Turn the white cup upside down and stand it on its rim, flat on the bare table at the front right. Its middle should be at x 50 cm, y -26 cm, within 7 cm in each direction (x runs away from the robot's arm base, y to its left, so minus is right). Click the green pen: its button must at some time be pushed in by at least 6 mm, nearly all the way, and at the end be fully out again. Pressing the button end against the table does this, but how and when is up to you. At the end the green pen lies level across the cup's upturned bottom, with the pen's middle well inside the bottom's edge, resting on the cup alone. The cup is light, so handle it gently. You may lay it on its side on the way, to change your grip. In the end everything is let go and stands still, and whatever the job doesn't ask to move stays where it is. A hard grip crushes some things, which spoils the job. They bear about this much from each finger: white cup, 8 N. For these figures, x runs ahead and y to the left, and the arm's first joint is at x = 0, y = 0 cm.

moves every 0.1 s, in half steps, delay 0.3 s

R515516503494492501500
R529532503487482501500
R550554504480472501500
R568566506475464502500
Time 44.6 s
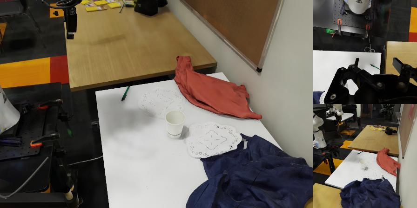C542 R426599450472595512469479593088e330516418

R565556507479468503500
R571556508476464504500
R578558505476462504500
R569546504479468503500
R572550507476466504500
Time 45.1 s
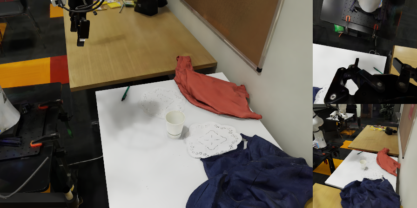C542 R431609451470595498456488589088e339514421

R577554507475464502500
R569546507477468502500
R573552509477466502500
R578556508476464504500
R569546507480468501500
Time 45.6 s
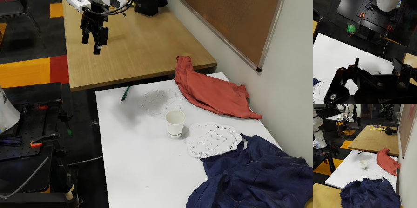C542 R442621452471593477437500578088e356514428

R573552509479466503500
R577556510477464502500
R571548508480468501500
R574554510479466503500
R579558511476464504500
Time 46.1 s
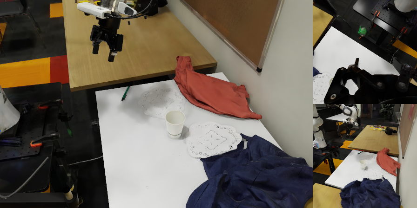C542 R451630453475589461424507565088e369517434

R572548511479468503500
R575554513477466502500
R579558514477464502500
R571548513480468501500
R574554515479468503500
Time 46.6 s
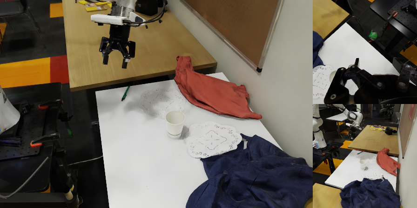C542 R460640454483582446413513547088e381523441

R579558514477464502500
R572548514480468501500
R575554513478466500500
R579558514477464502500
R573548512480470501500
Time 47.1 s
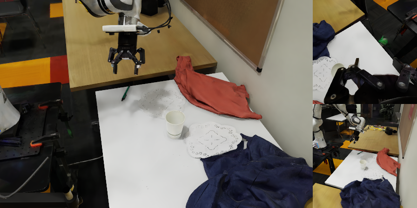C542 R470650455494574433405517526088e391531448

R577554514477468502500
R582558513476464501500
R575548513478468500500
R577554514478468500500
R581558515476464501500
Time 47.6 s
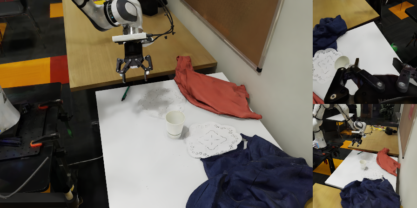C542 R480660456507565424402517505088e399540455

R575548513480468501500
R577554514477466502500
R581558515476464501500
R572548514478470500500
R571558513477466499500
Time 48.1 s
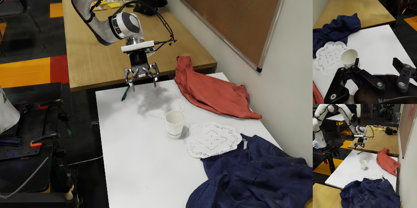C542 R490671458522555419403515483088e405551461

R571566513476462501500
R562554512478468500500
R552558508480470501500
R545554508481472500500
R542550506481472500500
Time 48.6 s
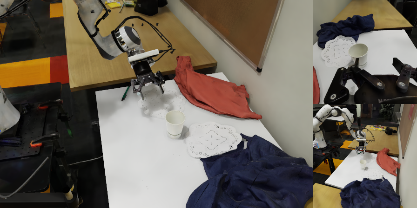C542 R499682458538544419408510462088e409562467

R537544505484476499500
R531528508489482498500
R528522509492484497500
R528518509493486496500
R526516508493486496500
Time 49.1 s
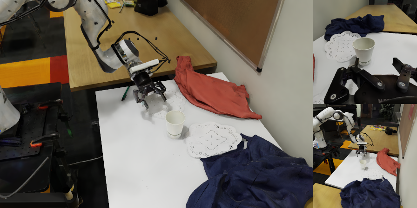C542 R503693457550536421415502448088e411572471

R523518505495488497500
R522520507495488497500
R522518507495488497500
R522518507496488495500
R522512507496490495500
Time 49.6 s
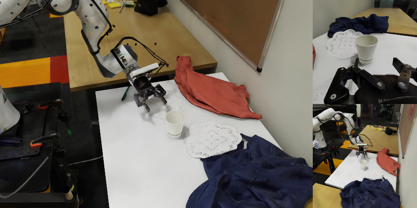C542 R504697457554534423418500443088e411576472

R519506508499492494500
R519502508499494494500
R520500510501496496500
R518498509502496494500
R518498509501496496500
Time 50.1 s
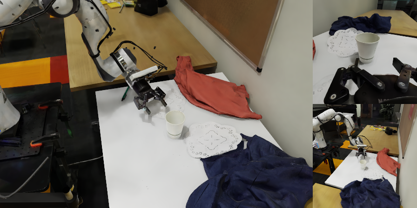C542 R505699457556532424420498440088e411578473

R514500507
R509502504
R505502503
hold
hold
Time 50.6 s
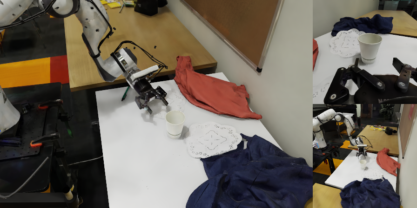C542 R507699458558531425421499439088e411579473

hold
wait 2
R515516481
R530534465
R546550449
R553562437
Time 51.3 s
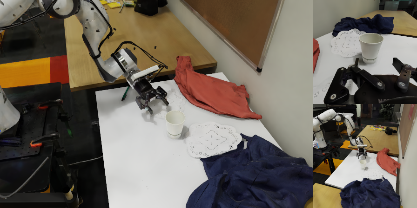C542 R507699458558531425421500438088e411580474

R549560444
R551550445
R551538447
R550526449
R547518450
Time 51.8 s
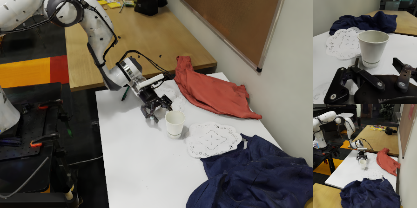C542 R514706449559530425421499438088e414587471

R539512459
R532510466
R520508480
R512508489
R506506494501500503490
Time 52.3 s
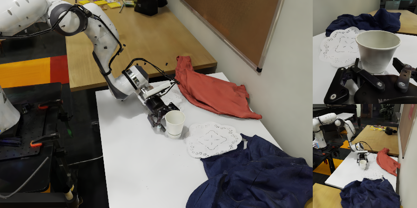C542 R522709440559530425421501438088e418593467

R504506498499500504490
R503506495501500503492
R501504496
R499504497
hold
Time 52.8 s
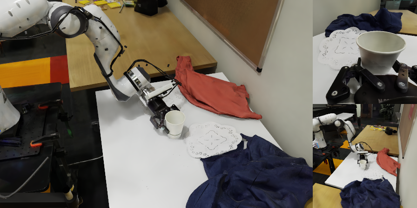C542 R524710439559530425422500438078e419594465

hold
hold
hold
hold
R498450499
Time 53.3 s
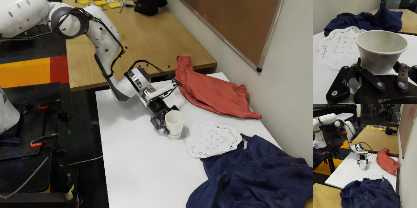C542 R524711438559531425421500438078e419594465

R499402497
R497384498
R490382493
R479414491
R473450490
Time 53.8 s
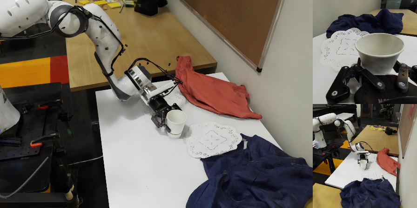C542 R526706439559531426422501438078e419591465

R472476491
R474490492
R479492496
R482490498
R486488500
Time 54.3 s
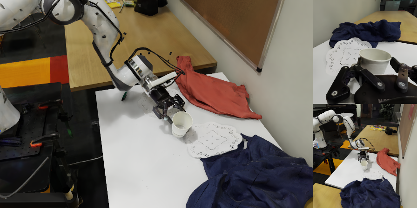C542 R526695438559531425421501439078e418581464

R490488501
R494490498
R497496498
hold
hold
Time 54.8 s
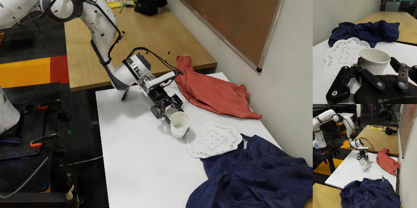C542 R524693439559531425422499438078e417579465

R503504499
R502504501
R502504501
R502504501
R502504501
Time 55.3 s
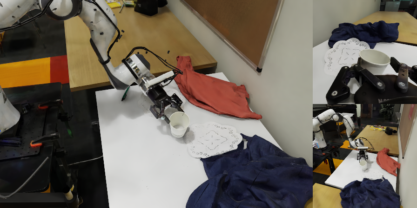C542 R524693438559531425421500438078e417578465

R502504501
R502504501
R503508514500502500510
R502514525500502500510
R504518538500502500508
R503520543
R494520546
R484518550497504501500
R471516552496506502500
R464512551494506501500
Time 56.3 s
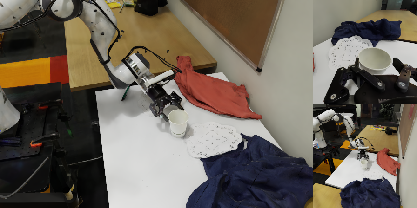C542 R524695443560532427423501437089e416579466

R463508545494506501500
R471506534496506499500
R475504524497508501500
R477504516497508501500
R480502513497508501500
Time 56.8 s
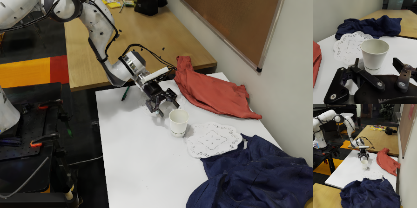C542 R518698454561532427423501436089e414582470

R480502513497508501500
R480502513497508501500
R480502513497508501500
R480502513497508501500
R482502510497508501500
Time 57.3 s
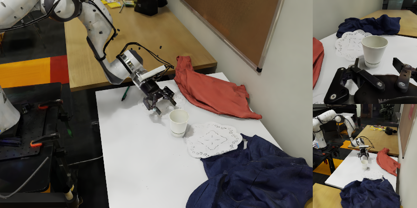C542 R516699458561532427423500436089e413582472

R485500505497508501500
R488500500497508501500
R491500496497508501500
R491500496497506501500
R492500497497506501500
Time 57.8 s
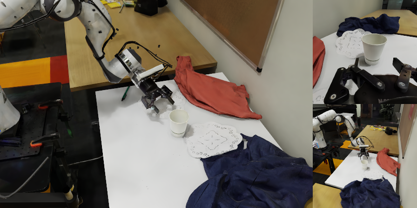C542 R514699460561532427423500436089e412582473

R494500498
hold
hold
hold
hold
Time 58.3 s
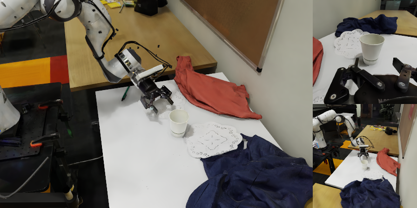C542 R513699459559531425422500438089e412582474

hold
hold
hold
hold
R514518483
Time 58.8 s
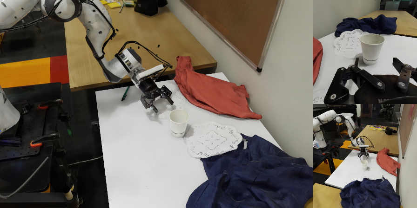C542 R513699460559531425421499438089e412584473

R527536465
R543552449
R554562440
R553558448
R554546454
R552532465503494499500
R550522471503494499500
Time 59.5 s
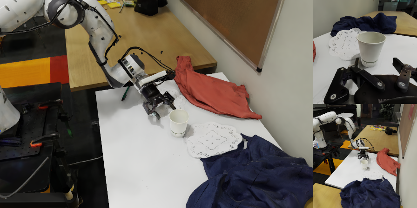C542 R516704452557530423420499440089e414589471

R540514483503492499500
R536512485503492499500
R535508487503492499500
R533508486503492499500
R533508486503492499500
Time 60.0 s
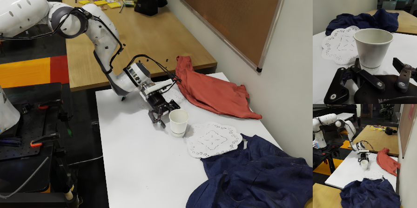C542 R522709445556530423419499441089e417595467

R530508486503492499500
R528506487502492501500
R528506487502490501500
R528506487502490501500
R525506490503492499500
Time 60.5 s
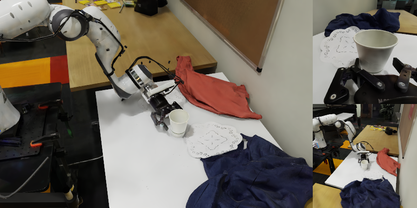C542 R525710442555530422419499442089e418597466

R522506495503492499500
R520504499503492499500
R518504502502492501500
R516504501502492501500
R516504501502492501500
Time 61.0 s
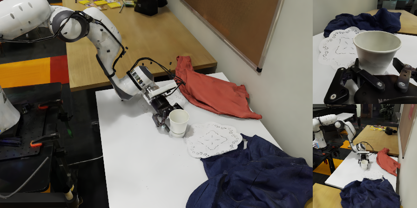C542 R526710440556530423419500442089e419597465

R513504499500494500500
R509504497
R506502499
hold
hold
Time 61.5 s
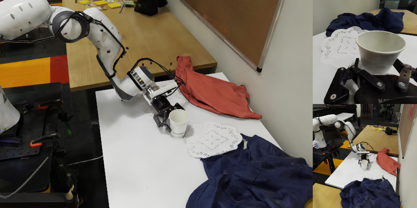C542 R528710440558531424421499439089e419598464

hold
hold
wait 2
R497500501501500498490
R497500501501500498490
R497500501501500498492
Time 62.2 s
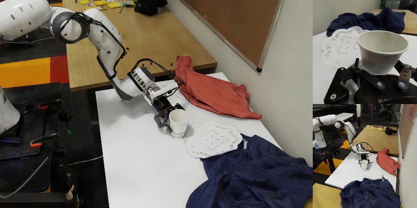C542 R529710440558531425421499439089e419598464

hold
hold
hold
hold
hold
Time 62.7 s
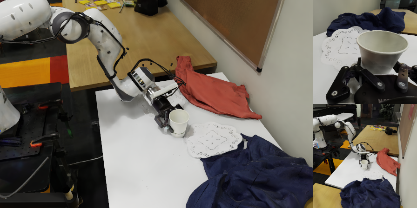C542 R529711440558531425421500439078e419598464

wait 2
R498452499
R498404499
R497386498
R491384499
R485420497
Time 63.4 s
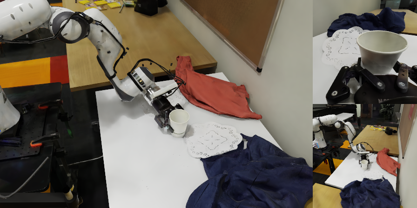C542 R529709440559530425421500438078e419597464

R482454495500500507500
R481480492500500507500
R484492495498500506500
R489492495
R494490498
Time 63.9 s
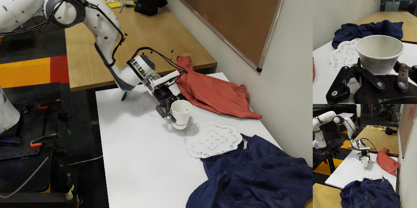C542 R530694441559530425421502439078e418584465

R496488499
R497490501
R500494500
R500498500
hold
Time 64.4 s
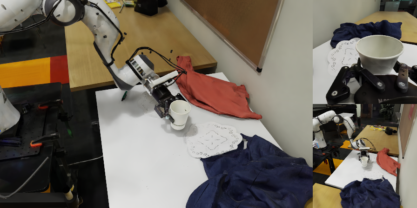C542 R528694440558531425421501439078e418583465

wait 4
R485504476502508494500
R471506450502516489500
R456508426504524483500
R445506412503532481500
R439506407504534479500
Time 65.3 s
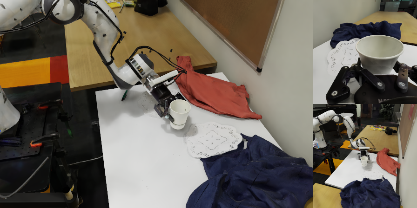C542 R527694439558530424420501440078e417582465

R453504433505528484500
R453504433507528483500
R449502428506530480500
R442502417505534477500
R452500435504528483500
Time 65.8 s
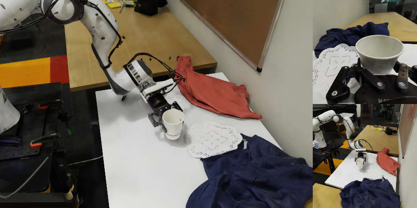C542 R520695426550527418414508450078e418582464

R451502432504530483500
R447502427505532482500
R441502418506534480500
R452502435504528483500
R450502434505528482500
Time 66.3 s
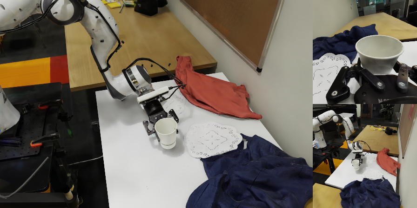C542 R512696412539525411408519465078e419581462

R445502431503530481500
R439502422504534479500
R450502438504528483500
R449502436504530483500
R447502432505532482500
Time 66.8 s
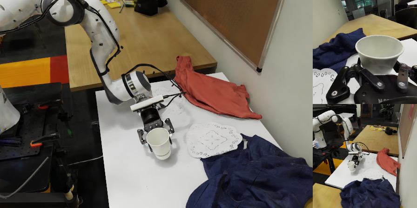C542 R505697401530524407407527477078e420581459

R441502423504534479500
R451502439504528483500
R449502436504528483500
R446504433503530481500
R439504425505534477500
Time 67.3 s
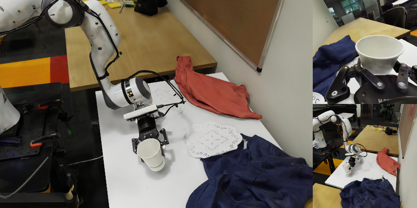C542 R497698388518523404407536492078e422581455

R452504442505528482500
R452506442507528483500
R450508441507530483500
R459508457507532449500
R473506473505534420500
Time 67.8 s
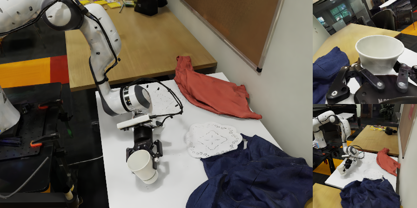C542 R490699375506523403411545505078e424581451

R482506491502538387500
R487504501500540369500
R491502506498542357500
R491502506495542354500
R491504506494544352500
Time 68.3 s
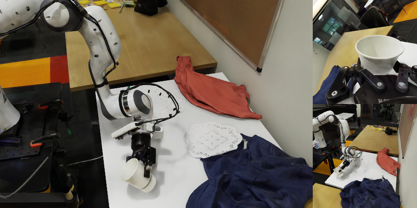C542 R485699368498526403439576521078e425581448

R491506503494544352500
R492508502494544352500
R494508501492542351500
R496508499492542351500
R496508499492542351500
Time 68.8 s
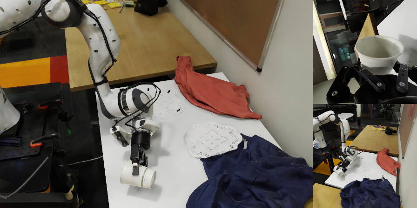C542 R485699369497527404531592525078e423581453

R496510499493540361500
R496510499494536374500
R496524509495524416500
R497538519496514452500
R496540528501508477500
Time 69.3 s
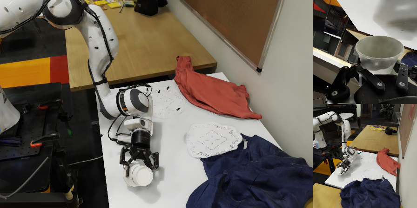C542 R485699369497527404598521503078e421585460

R500538536503506488500
R503534540504504493500e492528519
R504530545508504495500e492522519
R504528545508504498500
R504526541507502500500
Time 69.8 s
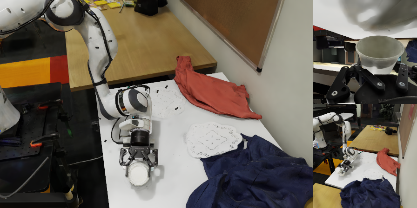C542 R484702373497528404600502498078e419588464

R504522531506502502500
R501522524506504502500
R499520523506504502500
R499520523506504502500
R499522528508504503500
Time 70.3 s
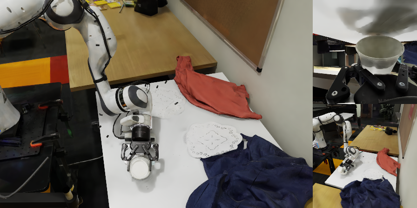C542 R485704380498532405600499498078e418588466

R497522527508504503500
R495520526507504504510e496512509
R495516523505504503510e496512509
R496512517502504504508
R498510511
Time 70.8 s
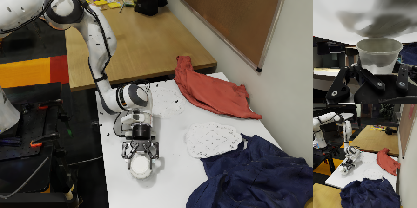C542 R485706383498535406600499498080e417588467

R499508504
R499508502
R499508502
R500508500
R500506500
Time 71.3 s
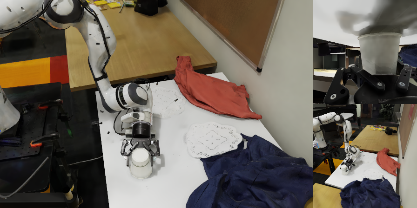C542 R485706385498536407600499497089e417588468

hold
hold
hold
hold
hold
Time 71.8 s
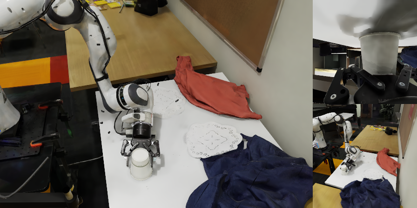C542 R485708385496536407600500496089e417589468

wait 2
R501490513503500499500
R504484524
R504464541516502498500
R502446556527506496500
R493428579541508496500
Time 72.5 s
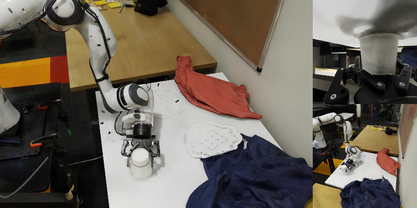C542 R485707386497535407600500496089e416588468

R483420599551510495500
R468436611548508496500
R459456614543506497500
R451476611536504500500
R450492609532504499500
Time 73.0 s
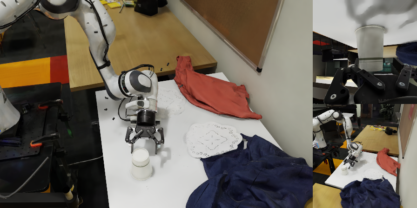C542 R489698397495548413600498493089e414577468

R453500605527504499500
R457500603524502499500
R466498574518502498500
R467494572518502498500
R467492576518504498500
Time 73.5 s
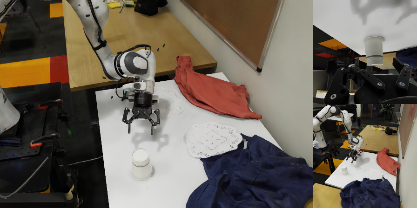C542 R484694417493563423599498490089e409563467

R464492589519504496500
R470490569517504497500
R467488572515504495500
R466488578517506497500e475466502
R463490590518506495500
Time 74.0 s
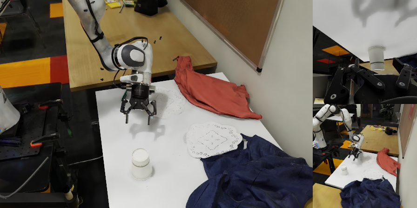C542 R481695433493571430599499489089e406559468

R468488570514506497500
R467488572514504497500
R468488575515506495500
R466488585518506495500
R472486565513506494500
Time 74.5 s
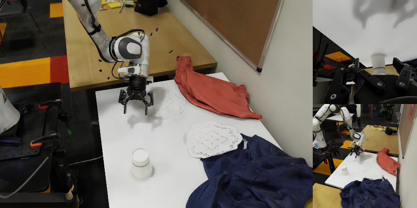C542 R478695445493576435599499488089e403556470

R471486570515506495500
R470488576515506495500
R468488589518508495500
R474488569513506494500
R478486574513506494500
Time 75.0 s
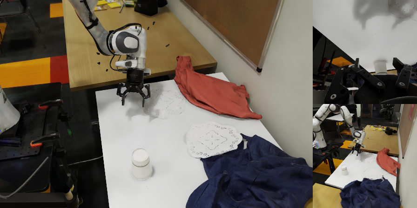C542 R474695460493581442599500486089e401554471

R477488578515506495500
R477488590518506495500
R483488570513506494500
R485488574513506494500
R484488580516506494500
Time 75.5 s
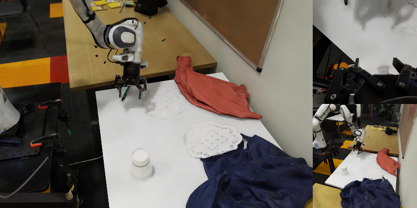C542 R470695472492585448599500485089e399553472

R482488593519508493500
R486488572514506493500
R487488575514506493500e482490510
R485488581516506494500
R484490594517506492500
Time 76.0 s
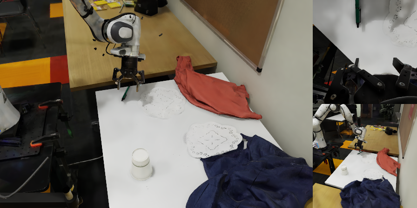C542 R466694486492589456599501483089e397552473

R489490572513504494500
R490490574514506493500
R491492573514506493500
R492492574514508493500
R491494568513508494500
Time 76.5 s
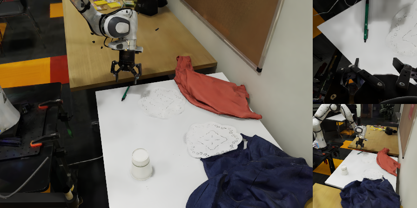C542 R462694501492593463598501482089e394552475

R497494553510506495500e487500513
R499496545509506494500e487502513
R501498539509504494500
R503500535507502493500
R506500530506502494500
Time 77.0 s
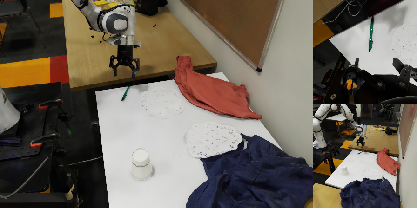C542 R460693512492595470598502480089e393552477

R507500529506504494500
R507500529506504494500
R506500528506504494500
R505502529506504494500
R504502524506504494500e491504511
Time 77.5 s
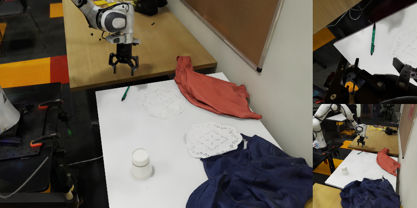C542 R459692516492596472598502480089e392552478

R504502519503504495500e491504511
R508502513503502495500
R511500509
R512500508
R513500506
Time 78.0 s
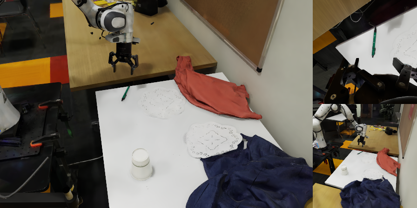C542 R458693519492596474598502479089e391552479

R508500505
R504500505
hold
hold
hold
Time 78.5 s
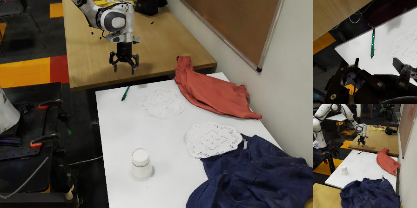C542 R459693519494597475598501479089e391553479

hold
hold
R502528494500502500476
R503558488500500500476
R504584483500500500479
R505600482500500500488
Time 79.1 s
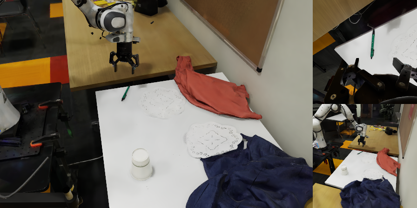C542 R459693520494597475598500479087e391554480

R507588486
R509582494
R509580501
R507568504
R505560508e516550513
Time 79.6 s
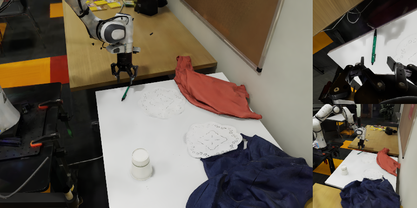C542 R459707516495596474598499479064e393561483

R503538509e510534507
R503520509
R505506508
R504498505
R502498504501498503460
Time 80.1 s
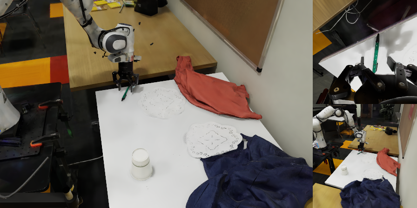C542 R460719516495596474597499478064e396569485

R500498500501498503460
R498500499499498502460
R498500496499500502460
R498500496499500502460
R498500496499500502466
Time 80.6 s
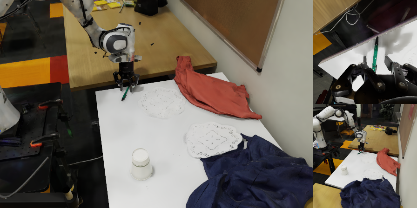C542 R460718517495597475598499479048e396570486

R498500496499500502475
R498500499499500502484
R498500499499500502491
R499500502500500500491
R499500502500500500491
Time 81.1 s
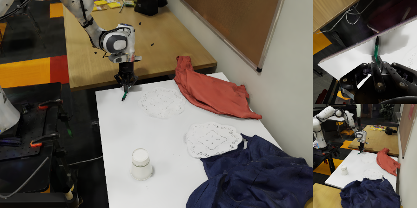C542 R460719517495597475598500479010e396570486

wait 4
R500484500
R500468500
R500440500
R499412497
R497420493
R494440487
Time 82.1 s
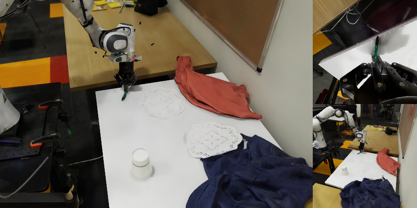C542 R460718517494597475598500479010e396570485

R489464481
R488482478
R488490478
R490488482
R494486487
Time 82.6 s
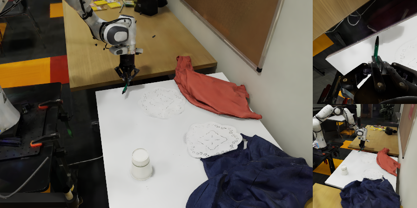C542 R461709519494597476598501478010e395564484

R497486493
R499490497
R500496500
hold
R503506502
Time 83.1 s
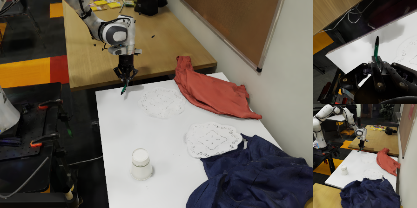C542 R460707516493596474598501479010e394562483

R503506502
R503506502
R503504502
R503504502
R503504502
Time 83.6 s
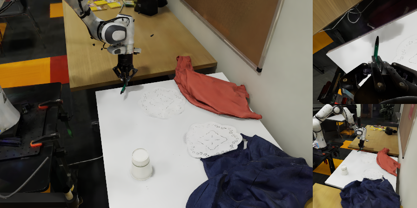C542 R460707516494596474598500479010e393561483

R503504502
R502504501
R501502498509498501491
R501500496518494502491
R498496489532488506491
R489488483542484513491
R486476481550484516491
R483466482552482515491
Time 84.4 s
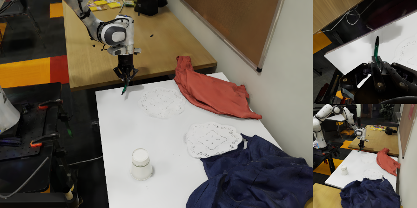C542 R461708516497598479598499483010e395560480

R480460482553482513491
R478460486553482513491
R478462486553480513491
R481464485553480511491
R485464486553480511491
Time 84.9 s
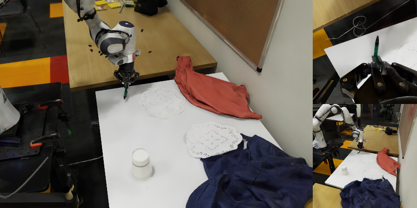C542 R461708513491600504599509494010e404555468

R485466486553480511491
R488466490554482509491
R488470492554482509491
R489474495553482511491e536530380
R489476498554480512491e531538387
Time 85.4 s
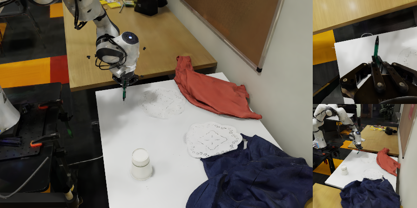C542 R459703509481592535598515512010e415553443

R492474502557480511491
R497472505557482511491
R503470507559482512491
R507470507560484511491
R510468507560484511491
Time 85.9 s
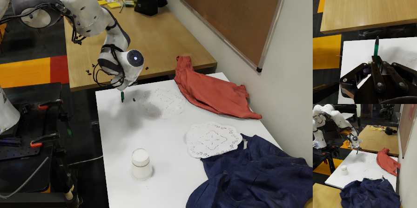C542 R456701504471579554595516528010e420557424

R513468506560484511491
R513468506560484511491
R515468503561484509491
R516476501555484507491
R517484499551486507491
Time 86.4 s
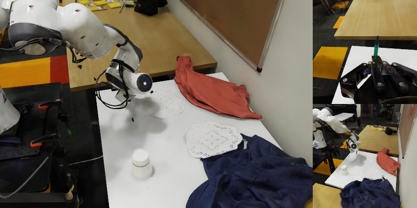C542 R454698502458557570589512543010e423568409

R518504505537492505491
R519518508527496503491
R518520509519498500491
R517518507513498499491e507542507
R517512504510498499491e507530512
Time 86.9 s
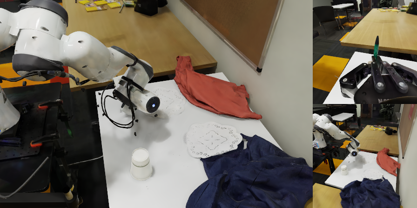C542 R454698500449536578585504553010e425581402

R516512501507498497491
R516512501506498499491
R515514503
R515516503
R515520503
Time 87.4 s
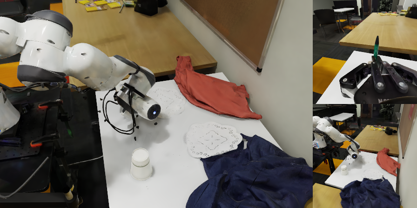C542 R454702501449532580585502553010e426588402

R515520503
R513520502
R513518502
R513518502
R513518502
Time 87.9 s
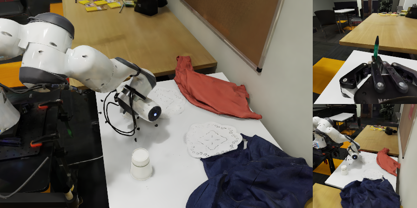C542 R454703501448530580584503554010e426590402

R513518502
R513518502502500494491
R513518502502500494491
R513518502
R513518502
R513518502
R513518502
R513518502
R513518502
R514490500495500492491
R514462497492498487491
R521450471483496479491
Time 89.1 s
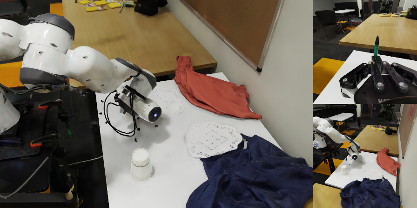C542 R454703501448530580584502554010e426590402

R523440443474494474491
R518442433473492475491
R514448413471492474491
R509456403470492476491
R504462402472492477491
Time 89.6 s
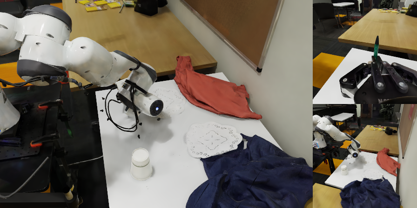C542 R458700499450539578584498555010e426583403

R504462400472492477491e460390507
R505460398470492476491e456390512
R503462404472492477491
R503462404470490476491
R503462404470490476491
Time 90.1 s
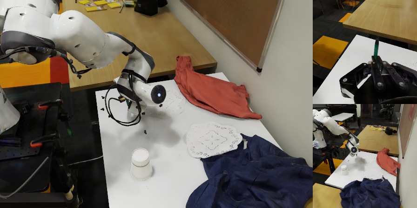C542 R464696481456561566581495559010e421566404

R501466410472490477491
R504466407470490476491
R503466404471490474491
R501468410472490477491
R503466408470492476491
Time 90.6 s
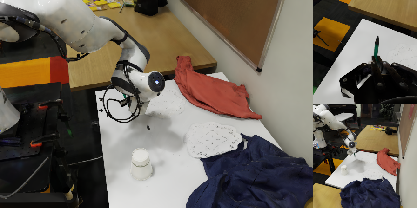C542 R468693467463575554578493563010e416554405

R505466405470492476491
R502468413472492477491
R501466410472490477491e451438535
R501466407470490476491e453440536
R500468412471492479491
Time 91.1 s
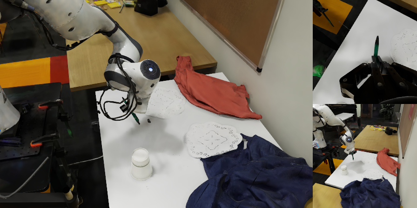C542 R473690450474588539574492567010e410545407

R500466412469492478491
R503466408470492476491
R501468415474494478491
R500470412474494478491
R501470410471496479491
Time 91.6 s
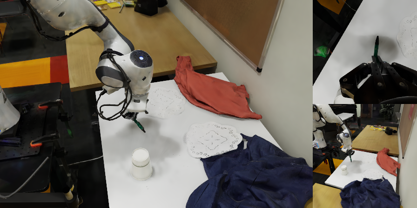C542 R477687433487597522569493572010e405538412

R501472417473496480491
R501478417473496480491
R503484416474496478491
R501488422477498480491
R502500425480500482491
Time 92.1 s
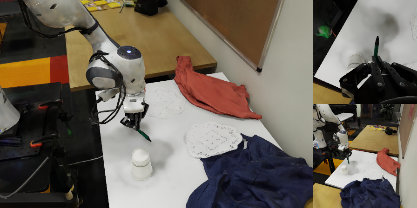C542 R482683416502600504564495577010e401534414

R501506433483500486491
R501512441486500488491
R501516455489500491491
R500522464493502493491
R499524473494502494491
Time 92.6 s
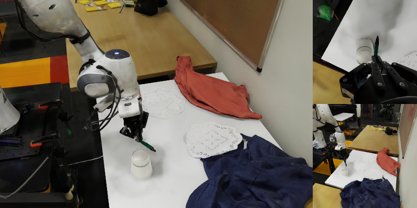C542 R485683400516598489561499579010e401534416

R498522477495502497491
R499520480495502497491
R498514484
R499514490
R499516494
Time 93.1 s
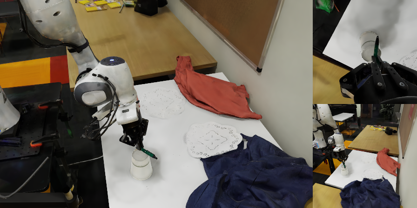C542 R486686395519597486560500580010e404537417

R499520494
R500522493
R502518494
R502512494
R502508494
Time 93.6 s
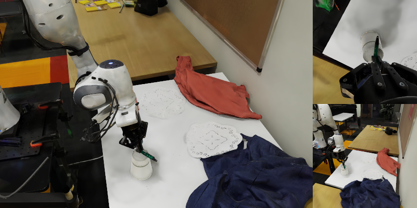C542 R485689394520597485560500580010e406538418

R502504494
R501504496
R501504496
R499504494
R499502497
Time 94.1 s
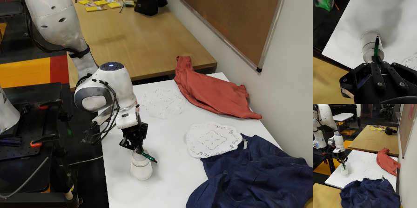C542 R486690394520597484560500580010e407539418

hold
hold
hold
R500500500500500500527
R500500500500500500527
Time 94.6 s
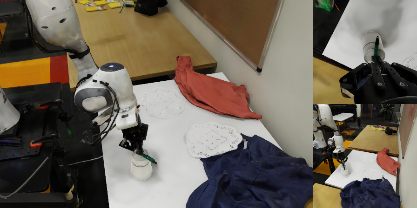C542 R486690393520597484561500579010e407540418

R500500500500500500526
R500500500500500500517
R500500500500500500509
hold
hold
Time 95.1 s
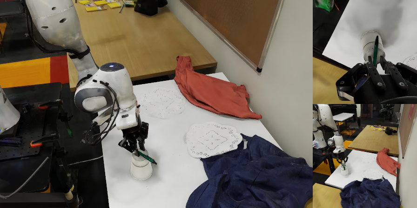C542 R486690393520597484561500579032e407540418

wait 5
R500484500
R500468500
R491428506500500500540
R480390513500500500540
R464364519501500503540
R449350527502498504540
R448386525501498506532
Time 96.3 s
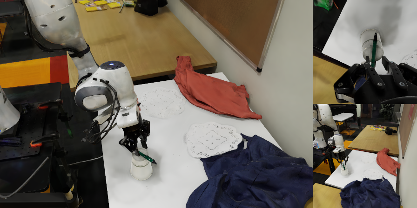C542 R488685393522596484561500579048e404536418

R450428518501498506524
R457466510501498506516
R465490506503498507507
R471498505501496506500
R476498504501496506500
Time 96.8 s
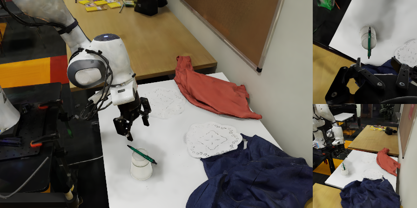C542 R486667396522596483562500578085e391526419

R482494502
R487492501
R493492500
R497494501
hold
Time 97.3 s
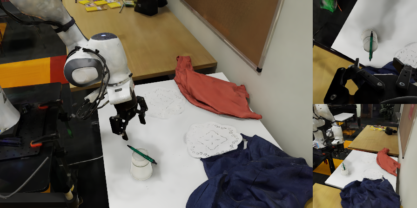C542 R482667396520597483561501580089e389525419

hold
R502504501
R502504501
R503504499
R503504499
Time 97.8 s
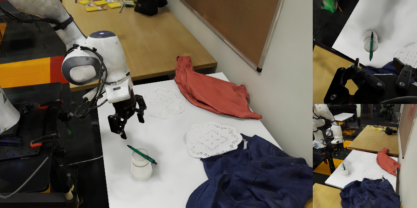C542 R481666396520597484561501580089e388524419

R503504499
R503504499
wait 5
R504500501
R504498501
R506498499
R506498499
R504498501
hold
hold
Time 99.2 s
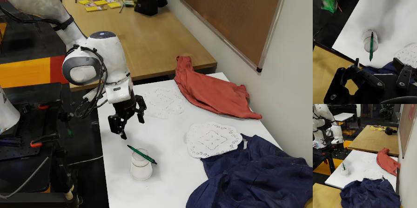C542 R481666396520597484561501579089e388524419

done
